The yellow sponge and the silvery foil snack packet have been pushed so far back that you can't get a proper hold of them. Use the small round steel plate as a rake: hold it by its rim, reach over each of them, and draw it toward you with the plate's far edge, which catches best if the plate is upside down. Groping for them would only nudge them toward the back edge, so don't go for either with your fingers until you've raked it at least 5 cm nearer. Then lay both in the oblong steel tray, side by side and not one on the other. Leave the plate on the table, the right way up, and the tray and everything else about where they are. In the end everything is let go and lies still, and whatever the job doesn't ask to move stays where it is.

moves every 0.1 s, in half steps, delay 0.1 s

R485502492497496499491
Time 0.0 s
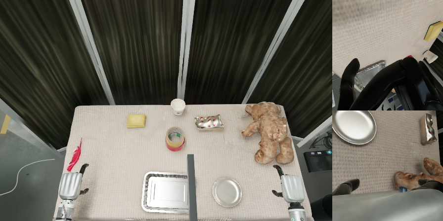C561 R612781319459578547503449586097e628713239 L409783322556573539502452588095e389713243

R471506484495492498491
R442512468488484499480
R419516455486478499484
R401522447483472498476
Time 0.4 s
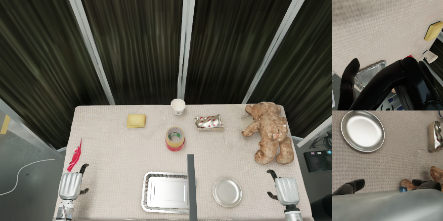C561 R603782314456581540496454589076e628711239 L409783322556573539502452588095e389713243

R397530444482472496482
R406552449485476497484
R414570455487480498490
R430584463490486499493
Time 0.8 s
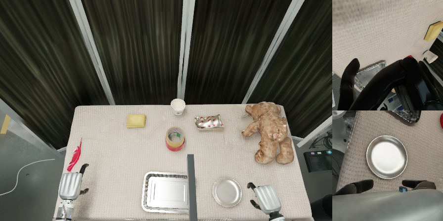C561 R584791304454586522478465591045e628713240 L409783322556573539502452588095e389713243

R443586470494490501500
R461566478496494500500
R472542486
R487520493
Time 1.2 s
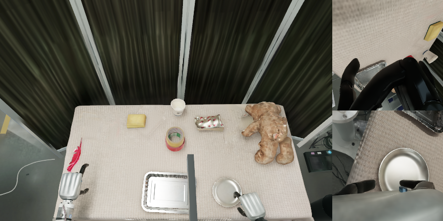C561 R574806298453587516472469591040e625726240 L409783322556573539502452588095e389713243

R495506496
hold
hold
R498510501
R497518504
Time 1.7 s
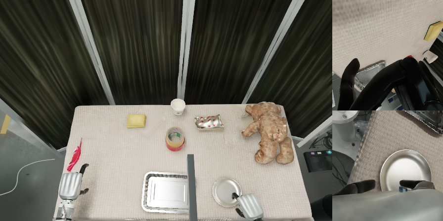C561 R573808298453587516472469591040e624729239 L409783322556573539502452588095e389713243

R497528506
R496536509
R497536506
R497532506
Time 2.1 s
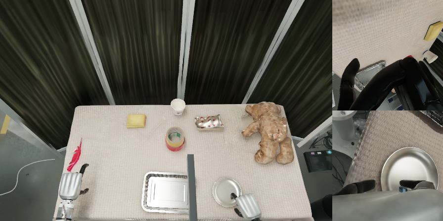C561 R573814299453587515472469591040e622733240 L409783322556573539502452588095e389713243

R497520504
R499512503
R500512500499498498487
R500512500497498499487
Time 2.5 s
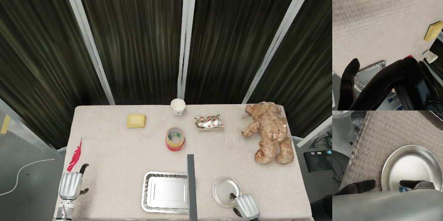C561 R573817299453587516472468590036e620737240 L409783322556573539502452588095e389713243

R499510498497500499484
R499510498499500498489
R499510498500500500485
R500512500500500500488
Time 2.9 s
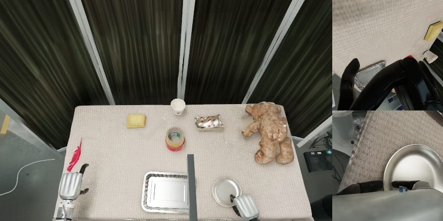C561 R573819299453587515471469591010e620737240 L409783322556573539502452588095e389713243

R499508498
R501506497
R500506496
R500506496
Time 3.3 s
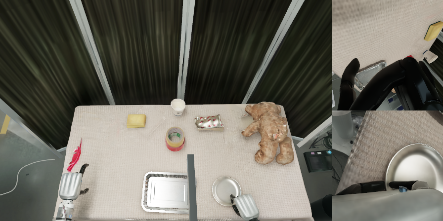C561 R573819300453587516471468590005e619738240 L409783322556573539502452588095e389713243

R500496496
R500486496
R502464499
R503444501
R501430502
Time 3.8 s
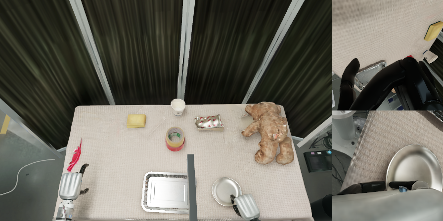C561 R572814299453587515471469591004e621734240 L409783322556573539502452588095e389713243

R504426503
R504428503
R504436503
R501454502
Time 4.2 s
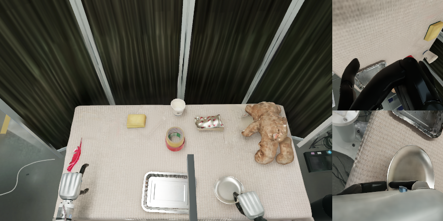C561 R572800299453587515471469591003e626722240 L409783322556573539502452588095e389713243

R501468502
R501484502
R501494502
hold
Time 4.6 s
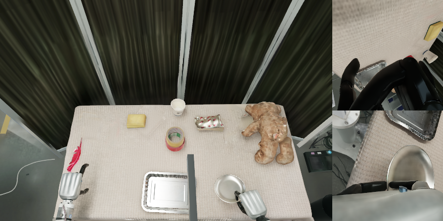C561 R572795299453587515471469591003e627717241 L409783322556573539502452588095e389713243

R501496502
R501496502
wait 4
R498494508496506509500
R497486515493510517500
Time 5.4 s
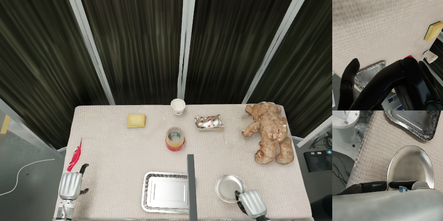C561 R572794299452587515472469591003e627717241 L409783322556573539502452588095e389713243

R494474531489520533500
R492464543485528547500
R490456553481534553500
R489452556480536559500
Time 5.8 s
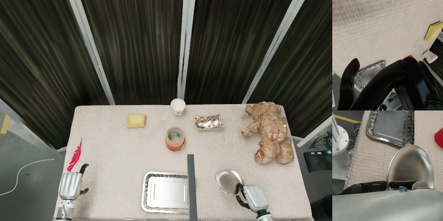C561 R571788306432571517497474597003e627714243 L409783322556573539502452588095e389713243

R511452571479538562500
R537456585479538562500
R531462595480540559500
R513468595480540556500
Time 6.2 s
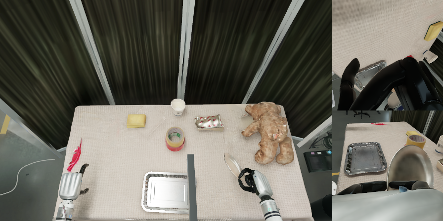C561 R574778322412536531533497595003e627708248 L409783322556573539502452588095e389713243

R488472591482540562500
R476478586482540562500
R462484573482540562500
R458484566484540563500
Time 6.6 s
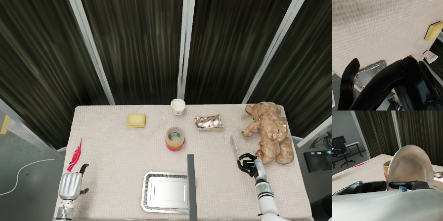C561 R572773340417503555554530579003e623707258 L409783322556573539502452588095e389713243

R458490548482542564500
R460494535484542563500
R461500521484542563500
R465504512484544563500
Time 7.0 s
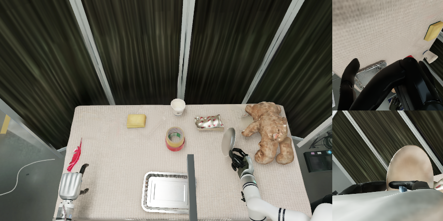C561 R565771349444477579553564556003e618715268 L409783322556573539502452588095e389713243

R474506512483544561500
R478508514485542560500
R484510534488544561500
R482516551486546562500
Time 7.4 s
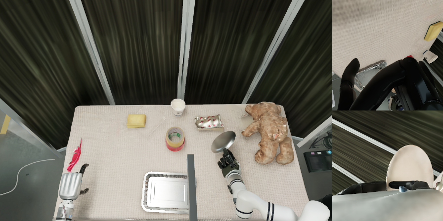C561 R560772353486470594532589533003e612725272 L409783322556573539502452588095e389713243

R480516552488542557500
R479514545490538553500
R486512533493526538500
R487506523495516525500
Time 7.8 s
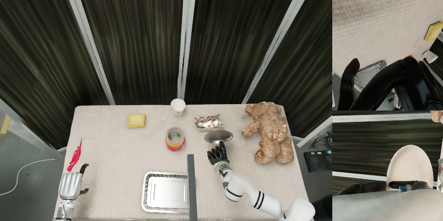C561 R558775362525479595503598520003e604733276 L409783322556573539502452588095e389713243

R495504512498508513500
R496500505
hold
hold
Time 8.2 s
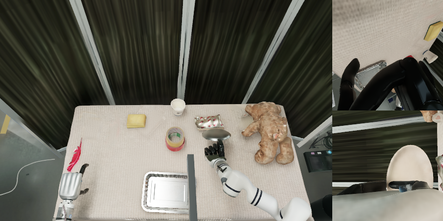C561 R557776364531483593496598519003e601734278 L409783322556573539502452588095e389713243

hold
R499500523499500503500
R498498547498500505500
R494490585499500510500
R491488614499498514500
R491490621500498513500
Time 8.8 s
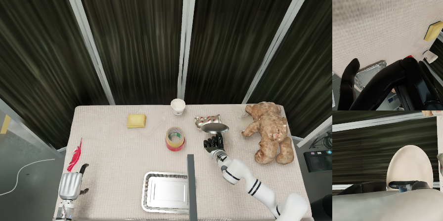C561 R556776377531486594492598517003e597732282 L409783322556573539502452588095e389713243

R487498614499500512500
R485512590499500507500
R483520569
R488538536
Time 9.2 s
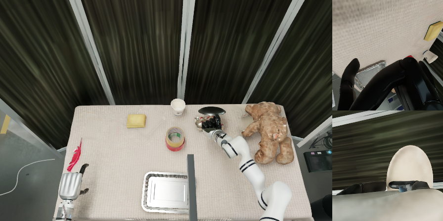C561 R556777399530487594488598517003e584728290 L409783322556573539502452588095e389713243

R491546512
R494552501
R497550499
R494536489 L508498502499500489500
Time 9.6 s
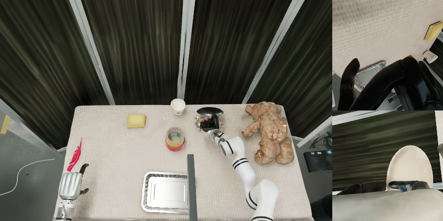C561 R555787402531488594487598517003e577730292 L409783322556573539502452588095e389713243

R497524479 L515496503497500479500
R501512463 L531492506494502460495
R506506449 L544488510492502443495
R510500442 L552484513488502436494
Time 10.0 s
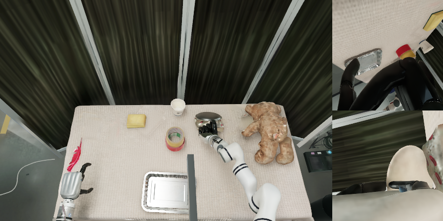C561 R553791396532489594485597517003e581735288 L414781323573558536491456589094e390713244

R513502436 L559484511484502429495
R511502433 L559486511481504428494
R513502432 L559486511480504429500
R513502436 L561488512474504432494
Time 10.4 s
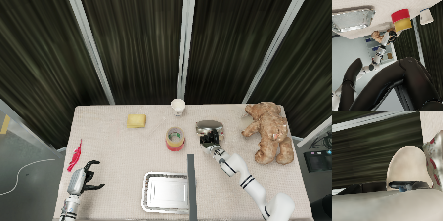C561 R554791382531488594485597517003e592739281 L426778325594515531473477594085e390712248

R511500437 L561488512472506431500
R509484459 L559486511470506432494
R507468480 L560488511467506436500
R504440495 L567490509463506436493
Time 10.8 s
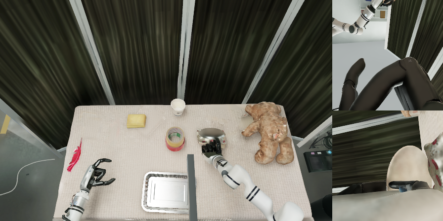C561 R556789372531488594486598517003e598741275 L438774328591470530473513595076e391712253

R503422501 L569492510461506437495
R495432498504496503500 L574494510458508439493
R486454492507492505500 L576496511456508440494
R472450474514484508500 L578498510453508443492
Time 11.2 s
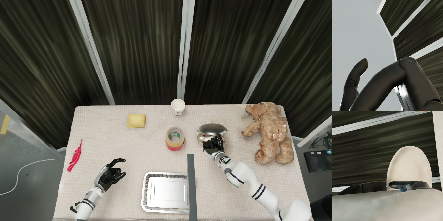C561 R555776371529487595485597518003e602737275 L452772331568440542492551586065e394710261

R459430463521478514500 L580498509452510444495
R443436449526468522500 L580496509450510445493
R433452439530460527500 L580496509449510448494
R422482424529452537500 L580496509446510452492
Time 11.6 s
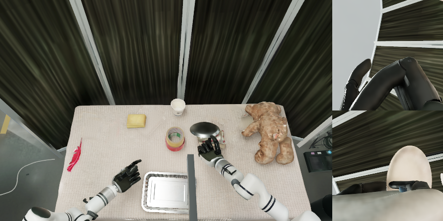C561 R544764362511473596469591529003e609737267 L467771334541436564524576560054e399708271

R415498419527448545500 L580496509446512454495
R427506433517456543500 L575494507449512460494
R463498461511474528500 L544496501476510481495
R459494458514470526500 L541494500476508481500
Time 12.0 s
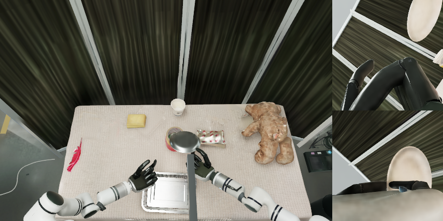C561 R528764348489458590437573527003e616731262 L481770336527453584553580528044e407705281

R456498460512470526500 L535500506468504479500
R458498461510474518500 L538492500480508484500
R479496482507488508500 L516500500492502493500
R492498493 L506498499
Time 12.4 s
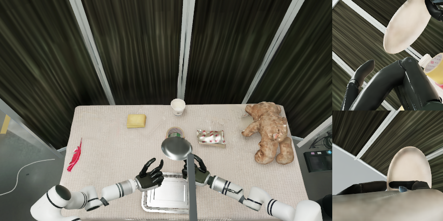C561 R521763342482450585423561519003e612726271 L488770337525465591563577512043e412704285

hold
hold
hold
L503494501500500504500
L506488503502500508500
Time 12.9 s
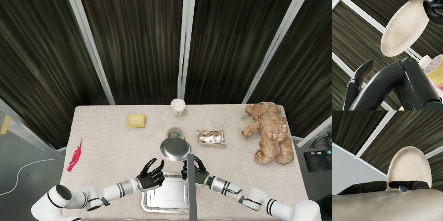C561 R521763341481450584423561519003e612727272 L488769337525465590563577512042e412704285

L514474508504500516500
L517468511506500519500
L520462516505498518500
L521468518504498516500
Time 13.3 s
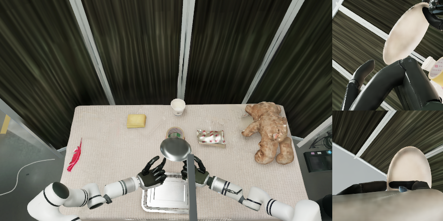C561 R521763341481450584423561519003e612727272 L491764338529465589554583515042e413695286

L521474518503500510495
L518482517500500504495
L516490512
L511492508
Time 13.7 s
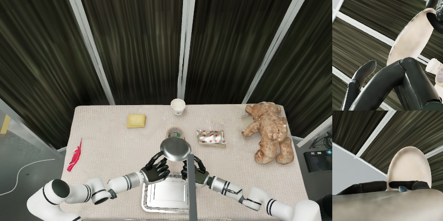C561 R521763341481450584423561519003e612727272 L495760341530466589549586516037e416689286

L504496503
hold
L501500502502500499465
L501500502502500499465
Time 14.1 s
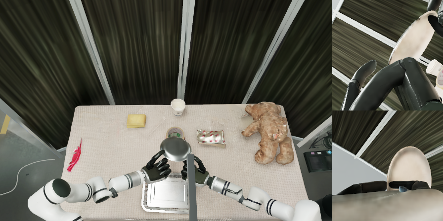C561 R520763341481450584423561519003e612727272 L496759342530466589549586516022e416688286

hold
hold
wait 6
R500502500500500500536
R500502500500500500536
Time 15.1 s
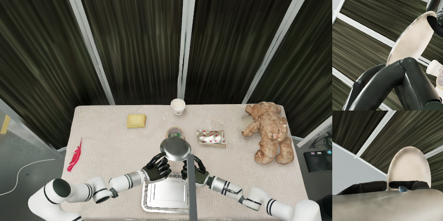C561 R520763341481449584423561519008e612727272 L496759342530465589549586517002e416689287

R499502498498500501519
R499500498498500501505
hold
hold
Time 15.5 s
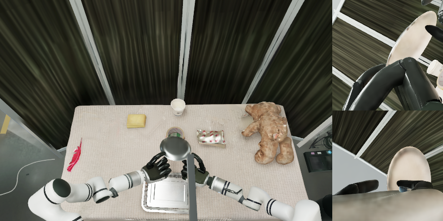C561 R520763341481450584423561519030e612727272 L496759342530465589549585517002e416689287

hold
R503506496
R505512493
R511522483500498500507
R517528477502498499507
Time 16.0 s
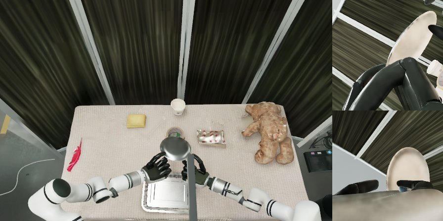C561 R521765340481450584423561519031e612728271 L496759342530465589549585517002e416689286

R519532476502500499508 L488506507498492505500
R518532474500500500507 L474512514498484508500
R514526479500500500506 L444522531493466513500
R508516486 L423532542491452516500
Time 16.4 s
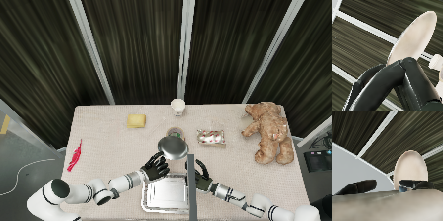C561 R525771336481450584423561519038e613731268 L492761344525467591543588520002e417688286

R507508496506504494500 L402532553484440518500
R507506501513506486500 L394526560485434519500
R509506504523512471507 L395520559486436521500
R514508508534518461507 L403524555484442520500
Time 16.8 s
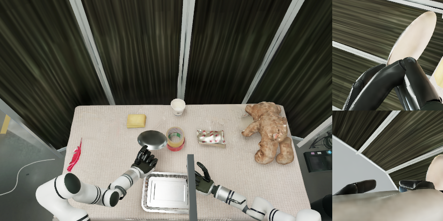C561 R526772334478444580429565527040e614734263 L472767355489477597520595525002e427682290

R520512512537524455509 L420536546485452515500
R521514514540526449507 L436546537487460509500
R524514514539524447509 L459546520489474506500
R526514515537524443507 L475534513493484504500
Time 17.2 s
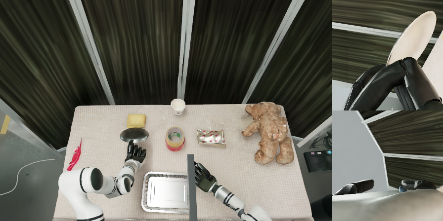C561 R529774336465431564461573557048e611747244 L457775363460484590503598519002e441679294

R526512513536522440509 L489518506496494502500
R526510513533520439508 L496504502
R526512513531516435509
R523510513527514433507
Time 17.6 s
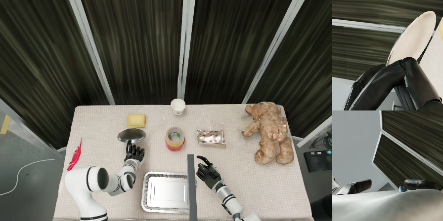C561 R533777338442437552502562578056e596760227 L454778364456486589501599517002e444681295

R523510513524512430509
R523510513523510429508
R525510512517508427510
R522510511515506426508e501502515
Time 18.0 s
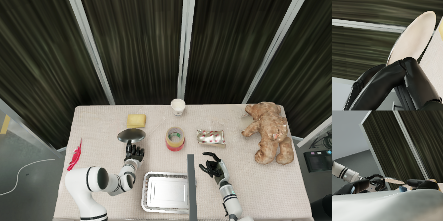C561 R537779340419466548535538586065e585765222 L454778364456486589501599517002e444681295

R520510512511502424509
R520512512507498421507
R526510515502498424508e548486572
R529512516497496424507e559478591
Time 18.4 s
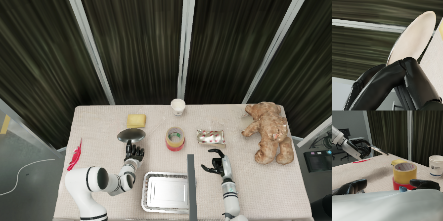C561 R542782343413511548548508587073e587765228 L454778364456485589501599517002e444681295

R534512520493492424508
R535512522489490429506
R537512523485490431507e533452616
R537512523481488431506e528440623
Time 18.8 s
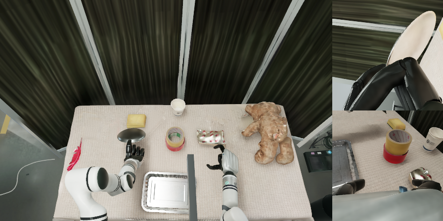C561 R549786346430559540541488590080e595759247 L454778364456485588501599517002e444681295

R540516524475482429507
R538514525472480436506
R536512524471482443507
R530510522472484449506
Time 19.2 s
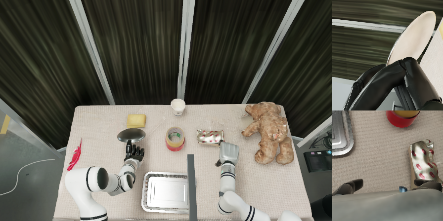C561 R557790350466592517522490597086e598747268 L454778365456485588501599517002e444681295

R521506518479488466505
R514502513487492480500
R508502507494496489500
R502498504
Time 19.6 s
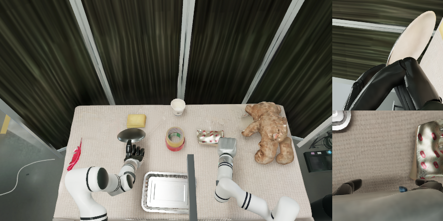C561 R561791353487599502513500599089e596740278 L454778365456485588501599517002e444681295

hold
hold
R496504518 L501506522
R492508536 L501510545501502502500
R482518567 L502522579499506503500
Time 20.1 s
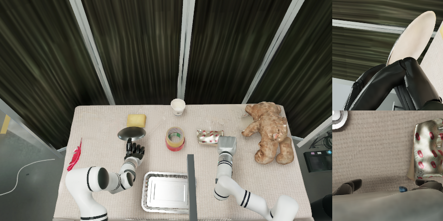C561 R561792356488599502513500599089e594739280 L454778368456484589501598518002e445683296

R473524592 L502532604496508502500
R468530592 L501530611498506501500
R467536586 L503534603497506499500
R473546560 L504540579
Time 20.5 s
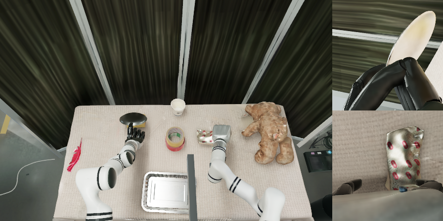C561 R558798373489599502513500599089e584738286 L454782391461483590501598519002e449693298

R480550538 L505544559
R488548520 L508556527
R493544508 L507562505
R494540501 L502560487
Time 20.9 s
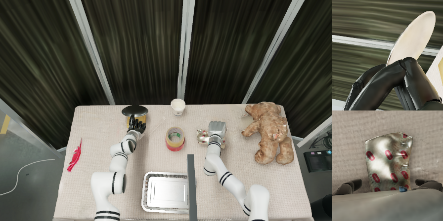C561 R555808381487599502513500599089e573739288 L455789403461483591501598519002e454710299

R497538499e478502501 L502546483
R497528499e483498502 L501524472
R499518498 L500510459
R497510499 L499498448
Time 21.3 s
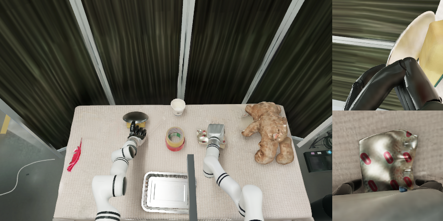C561 R555814381488599502513500599089e569740288 L455797397463485591500599517002e452714298

L499492444
R498500501500500500460 L496496438
R498500501500500500460 L497496436
R498490501500500500460 L497496436
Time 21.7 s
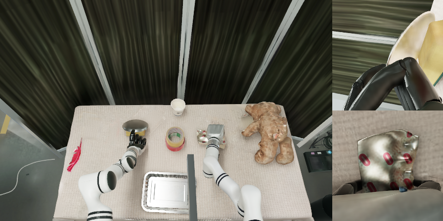C561 R555815381488599502513500599076e568740288 L455797385462485591501599517002e444706299

R500480500500500500460 L497496436
R503460501500500500460 L498496437
R505444502e534464516 L498496437
R504436503e533458519 L497480461
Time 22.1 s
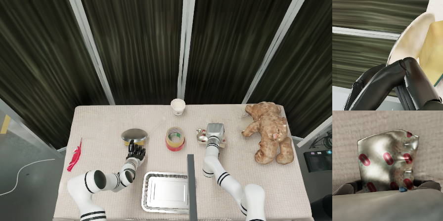C561 R554810381488599501512500599076e571738289 L455797371462485591501599517002e437701298

R505436502 L498464483
R504452503 L500436500
R504468503 L503422501
R503486501 L501432502
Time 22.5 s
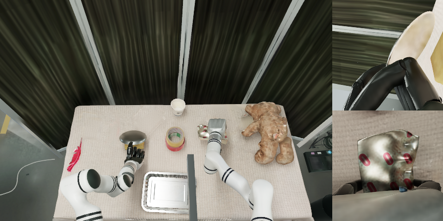C561 R554799381488599501512500599076e576731291 L454788367462485591501599517002e435694296

R501494502 L500450500
L501478497
L502494499
L501502497
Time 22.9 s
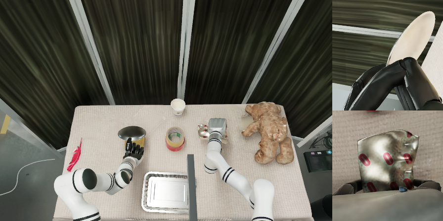C561 R554798381488599501512500599076e577731291 L454779367462484591501598518002e435685294

L501502497
L501502497
L501502497
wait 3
R492496486500490500490 L497496490503506510500
R484490475500480500490 L493490483503512519500
R474484448500462500490 L484478470506522536500
R465476428500446500490 L478468460510532547500
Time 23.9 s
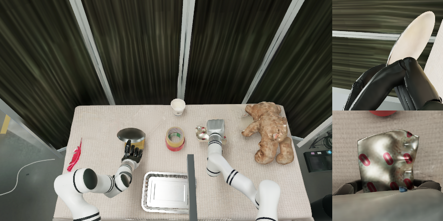C561 R551796377487599500500500600076e584729289 L453778364470480593492598519002e436684294

R457478412500432500490 L471462450511536558500
R454478407500426500490 L469458446512540564500
R448486401500424500490 L465456469513540566500
R447494399500426500490 L462458493512538564500
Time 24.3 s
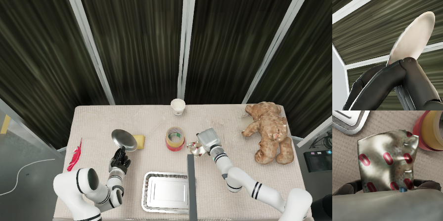C561 R540791358489599494452500588076e604723281 L448771354510469594458585532002e438679293

R446502397500424500490 L456462503512538564500
R443504399498424501490 L451472502511538567500
R443512399498432501490 L444480494509536568500
R442518397500436500490 L440486487509536568500
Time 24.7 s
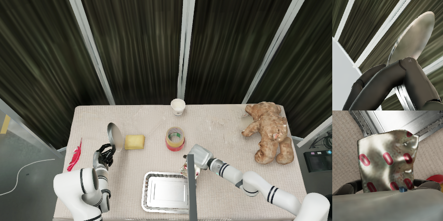C561 R528791337493599490413499550076e611715277 L438764353551477583436554554002e439677293

R442530397499444498490 L436494474507534567500
R442538402499452498490 L434496466508534569500
R453550421498466501490e484548504 L444510451508534569500
R466558441498476501490e483558498 L450524438508532569500
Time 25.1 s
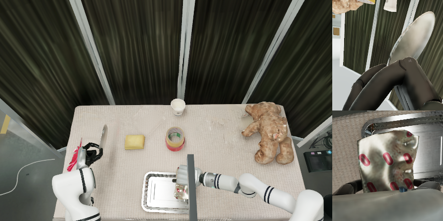C561 R517797318498599488401500514076e609717278 L426763347575507565434515574002e436683294

R485564472502486499490 L471542425505530568500
R493564483 L485552417505530568500
R498554492 L510560413504530566500
R498544492 L525564411504528566500
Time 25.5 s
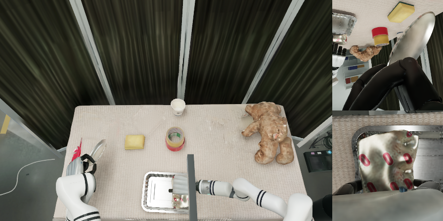C561 R514809313499599489400500506076e606728277 L420772332574547548455481587002e429703295

R499528494 L525576425504526562500
R499518494 L511584440505522554500e387570413
R498510496 L491592457505518547500e430580422
R501506497 L481602465504514537500
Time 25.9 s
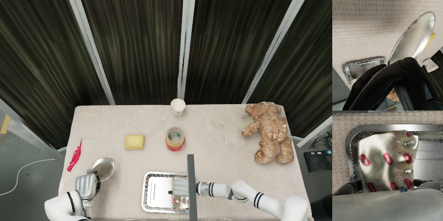C561 R513814312499599488400500506076e604732276 L422788318551578537487465593002e416722284

R501502497 L486594474500510525500
R498502496 L492582481499506514500e492554452
R498502496 L497564490499502507500e484536454
R500502496 L500552491
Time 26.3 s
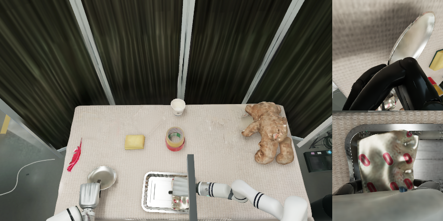C561 R514814312499599488400500506076e604733276 L419806314539586534500463593002e414736274

L503540494
L502536492
L503534489
L501528490e490510478
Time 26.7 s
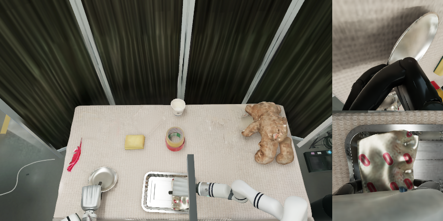C561 R514814312499599488400500506076e604733276 L419812314539585536500461592002e413741269

L501522490e488504482
L501518490495500498500
L501518490495500498500
L503516489495500498500
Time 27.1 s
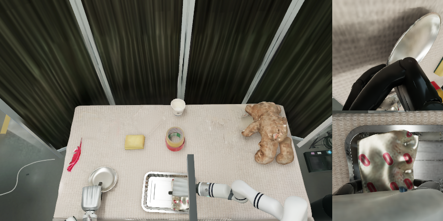C561 R514814312499599488400500506076e604733276 L419813314539584537500460592002e412742267

L503516489493500499500
L503516489493500499500
L502514492
L502514492
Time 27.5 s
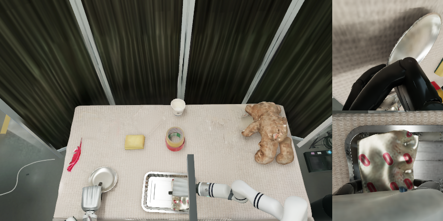C561 R514814312499599488400500506076e604733276 L419814314539584537500460592002e412742267

L502514492
L502514492
L502514492
L502514492
L502514492
L502514492
L502514492
L502514492
R500500500500500500524 L502512492495500498515
R500500500500500500524 L502512492495500498515
R500500500500500500516 L502508495497500499521
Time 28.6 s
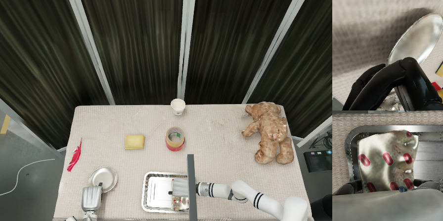C561 R513814312499599488400500506082e604733276 L419815313539585534500463593006e412742267

R500500500500500500505 L498486505504500500518
L499488503503500501511
L500490504503500501505e485492490
R500492500 L499480503502500499505e479486491
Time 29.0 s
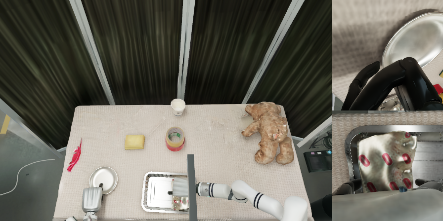C561 R513814312499599488400500506089e604732276 L419816312539586533500464593023e412741267

R501482502 L497472499
R502458504 L500442504503500501512
R503438505 L507416508501500502512
R520424507501508502500 L519402531495498507525e478412544
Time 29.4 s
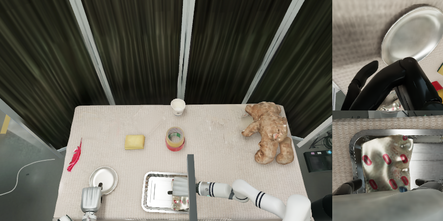C561 R513808311499599487400500506089e607728276 L420809311539586532499466594031e408735269

R537420509501518506500 L532400551489496513521e487392555
R568432513499532512500 L545410603483496514528
R592442514499544514500 L542430644476494520521
R611454515498552517500 L573456617476496518522
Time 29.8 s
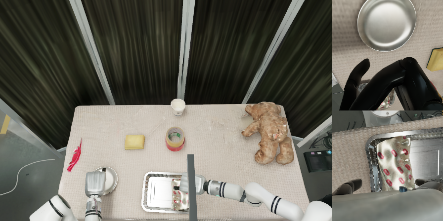C561 R522793312490599488403493521089e616721266 L426793325527594520500479598063e410714282

R616460512500556521500 L603478572478496514516
R622466511501558522500 L599506560480498509515
R620464508502556524500 L582516572483498507510
R618470509503556523500 L554514557488498504508
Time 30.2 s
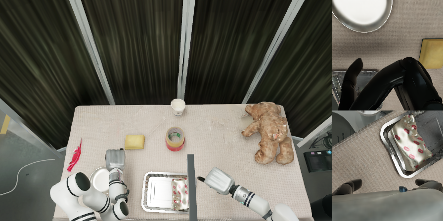C561 R546785314472596496420479556089e625725235 L443791342516599505500495600085e428698294

R618476509505556522500 L542508539494500501506
R621486509508556523500e433554372 L515502519
R623494508511556524500e417562393 L507496510
R627502508514556517500 L500496504
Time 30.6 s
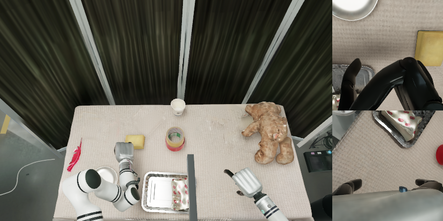C561 R570780316458590514453465581089e615733208 L449793348514599499500501600089e435697297

R623498508514556522500 L500496504
R611498508513550520500 L500494504
R601500506513544516500 L498494505
R571500505510532510500 L500494504
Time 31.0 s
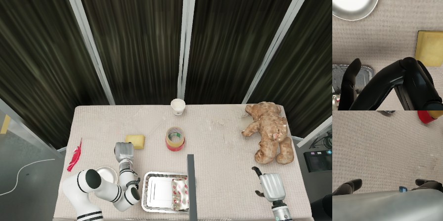C561 R594781318457582539490453588089e599744197 L449793348514599499499501600089e435697297

R547500502507522508500 L499496503
R523498501503510505500
R512500501
R504500500
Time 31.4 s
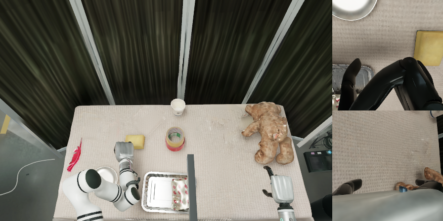C561 R601780318459578547503449586089e593749196 L449793349514599500499500600089e435697297

hold
hold
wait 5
L504508520
L508514539
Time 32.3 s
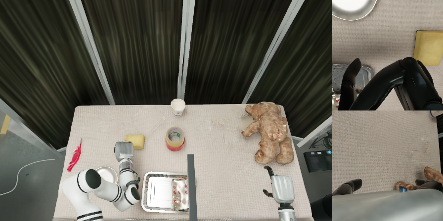C561 R602780318459578547504449586089e593749196 L449793350514599500499500600089e435697297

L514522551
L516528559497502499500
L518530563
L516522542
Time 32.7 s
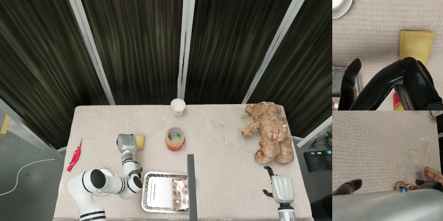C561 R602780318459578547504449586089e593749196 L451796362513599500500500600089e438701298

L516528537499502498500
L515538549
L516538550
L512548535
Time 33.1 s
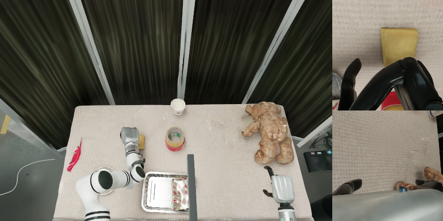C561 R602780318459578547504449586089e593749196 L453802372514599501500499600089e442708298

L512558526
L507560510
L505554497
L502538495
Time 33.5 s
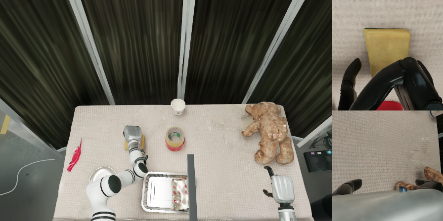C561 R602780318459578547504449586089e593749196 L455812377514599501500499600089e447718297

L502526495
L502514499
L501508497
L499504498500502500460
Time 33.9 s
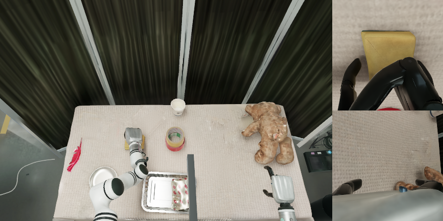C561 R602780318459578547504449586089e593749196 L455816377514599500500500600089e449722296

L499502498500502500460
L499502498498500501460
L499502498498500501460
L502500499499500498460
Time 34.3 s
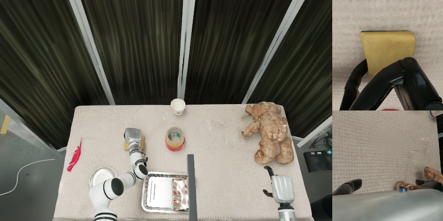C561 R602780318459578547504449586089e593749196 L455816377514599500501500600059e448722296

L502500499499502498460
L500490500
L498482501
L499458503
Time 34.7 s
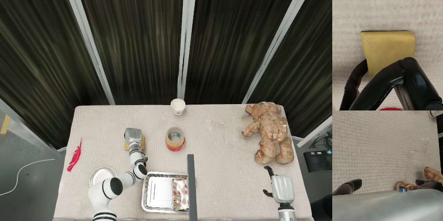C561 R602780318459578547504449586089e593749196 L455815376515599499502501600059e447720297

L499442503
L498432505
L497434504
L500450504
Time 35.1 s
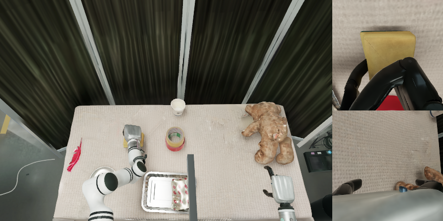C561 R602780318459578547504449586089e593749196 L455805376514599499502501600059e445711298

L499466503
L500484500
L501492502
hold
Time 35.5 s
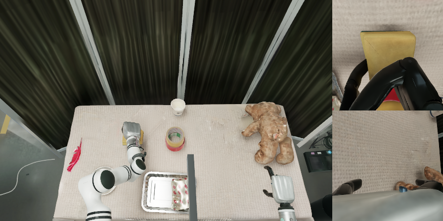C561 R602780318459578547504449586090e593749196 L455799377514599499502501600059e444705299

hold
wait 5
L505496488500508500490
L510492476500518500490
L515480456501538502490
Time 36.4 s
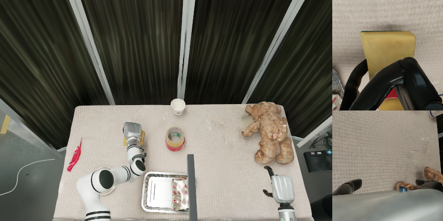C561 R602780318459578547504449586090e593749196 L457798375515599498506501600059e441703298

L521470438501554502490
L526468427502566504490
L530472418501572502490
L533482409501574502490
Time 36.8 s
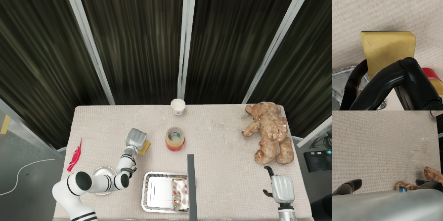C561 R602780318459578547504449586090e593749196 L463793361514599493546500589059e426696293

L533488409502576504490
L531496419501568502490
L513504448503546505490
L515508440504554507490
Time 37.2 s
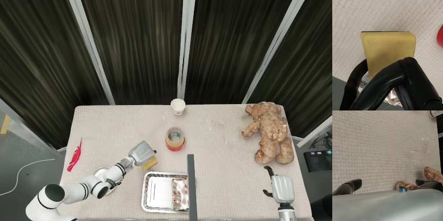C561 R602780318459578547504449586090e593749196 L471790345511599487581499558059e411695284

L532514417502564504490
L539520404506572506490
L544534401504560503490
L545544407503550501490
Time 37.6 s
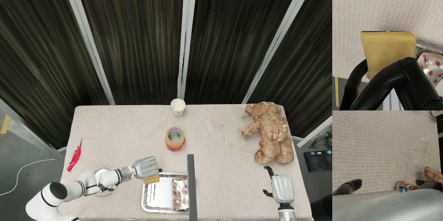C561 R602780318459578547504449586090e593749196 L478793328503599486598500520059e413695285

L534556425497536499490
L525560445497526499490
L512564471498512501490
L506562485
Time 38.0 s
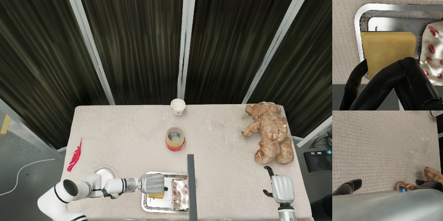C561 R602780318459578547504449586090e593749196 L484804315499599486600500496059e417703289

L501552493
L501542493
L500528496
L500518496
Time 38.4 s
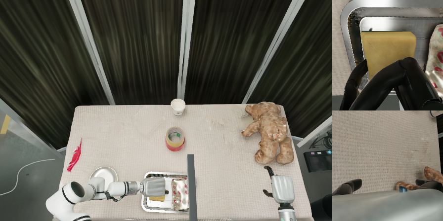C561 R602780318459578547504449586090e593749196 L484814315499599486600500496059e419712290

L501508497
L500504496
L498502496
L498502496
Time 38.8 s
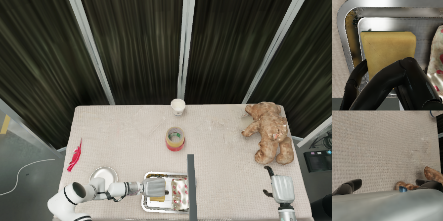C561 R602780318459578547504449586090e593749196 L484815314499599486600500496059e420714290

L498502496
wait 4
L502500499500502500536
L500500500500502500536
L501500502502500499524
L501500502500500500505
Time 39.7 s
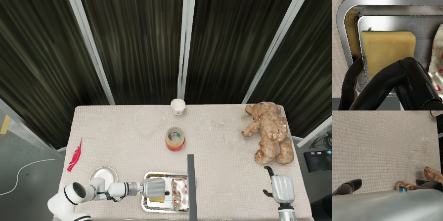C561 R602780318459578547504449586090e593749196 L484815314499599486600500495083e420714289

hold
hold
hold
L500492500
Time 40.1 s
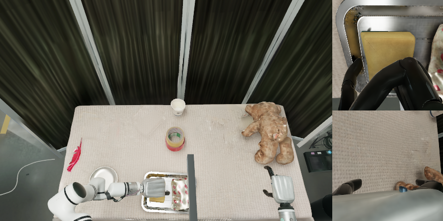C561 R602780318459578547504449586090e593749196 L484815314499599485600500495084e420713290

L500482500
L498456501500500500505
L497436504502498499505
L484416509501490497506
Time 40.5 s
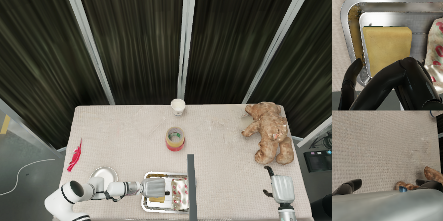C561 R602780318459578547504449586090e593749196 L485809313499599485600500495085e418708289

L471404509497482495505
L448404512496466488505
L431408515495454482500
L410430515493442479500
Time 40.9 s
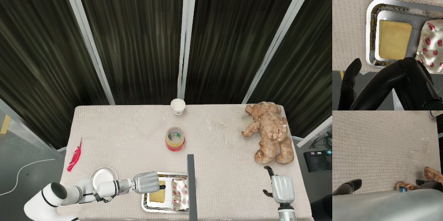C561 R602780318459578547504449586090e593749196 L478790315509598483599493512088e411694283

L404446516496436475500e431484415
L406472512494440476500e441508421
L415484512497444477500
L439494508499460482500
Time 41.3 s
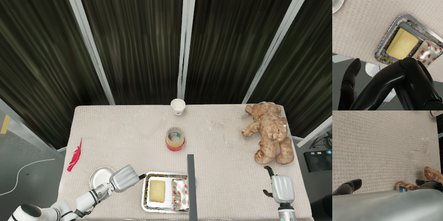C561 R602780318459578547504449586090e593749196 L459781317531594488583479552089e398691268

L459498504498474488500
L483498502499488494500
L494498501
hold
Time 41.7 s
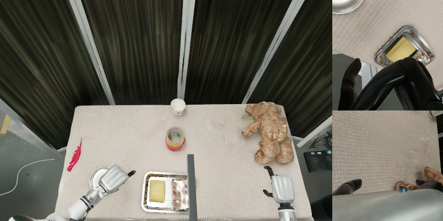C561 R602780318459578547504449586090e593749196 L452781318539592493572474565089e395693262

hold
hold
hold
hold
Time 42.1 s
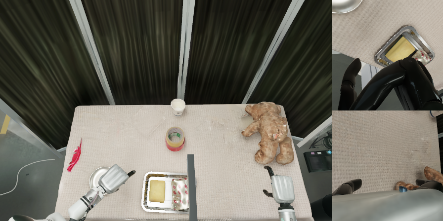C561 R602780318459578547504449586090e593749196 L452781318539592493572474565089e395693262

hold
hold
hold
hold
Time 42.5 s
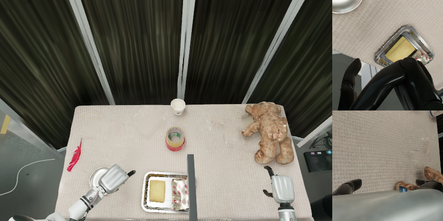C561 R602780318459578547504449586090e593749196 L452781318540592493571474565089e395693262

hold
hold
hold
hold
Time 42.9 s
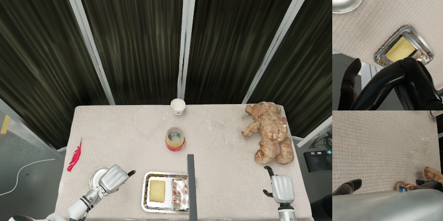C561 R602780318459578547504449586090e593749196 L452781318540592493571474565089e395693262

done
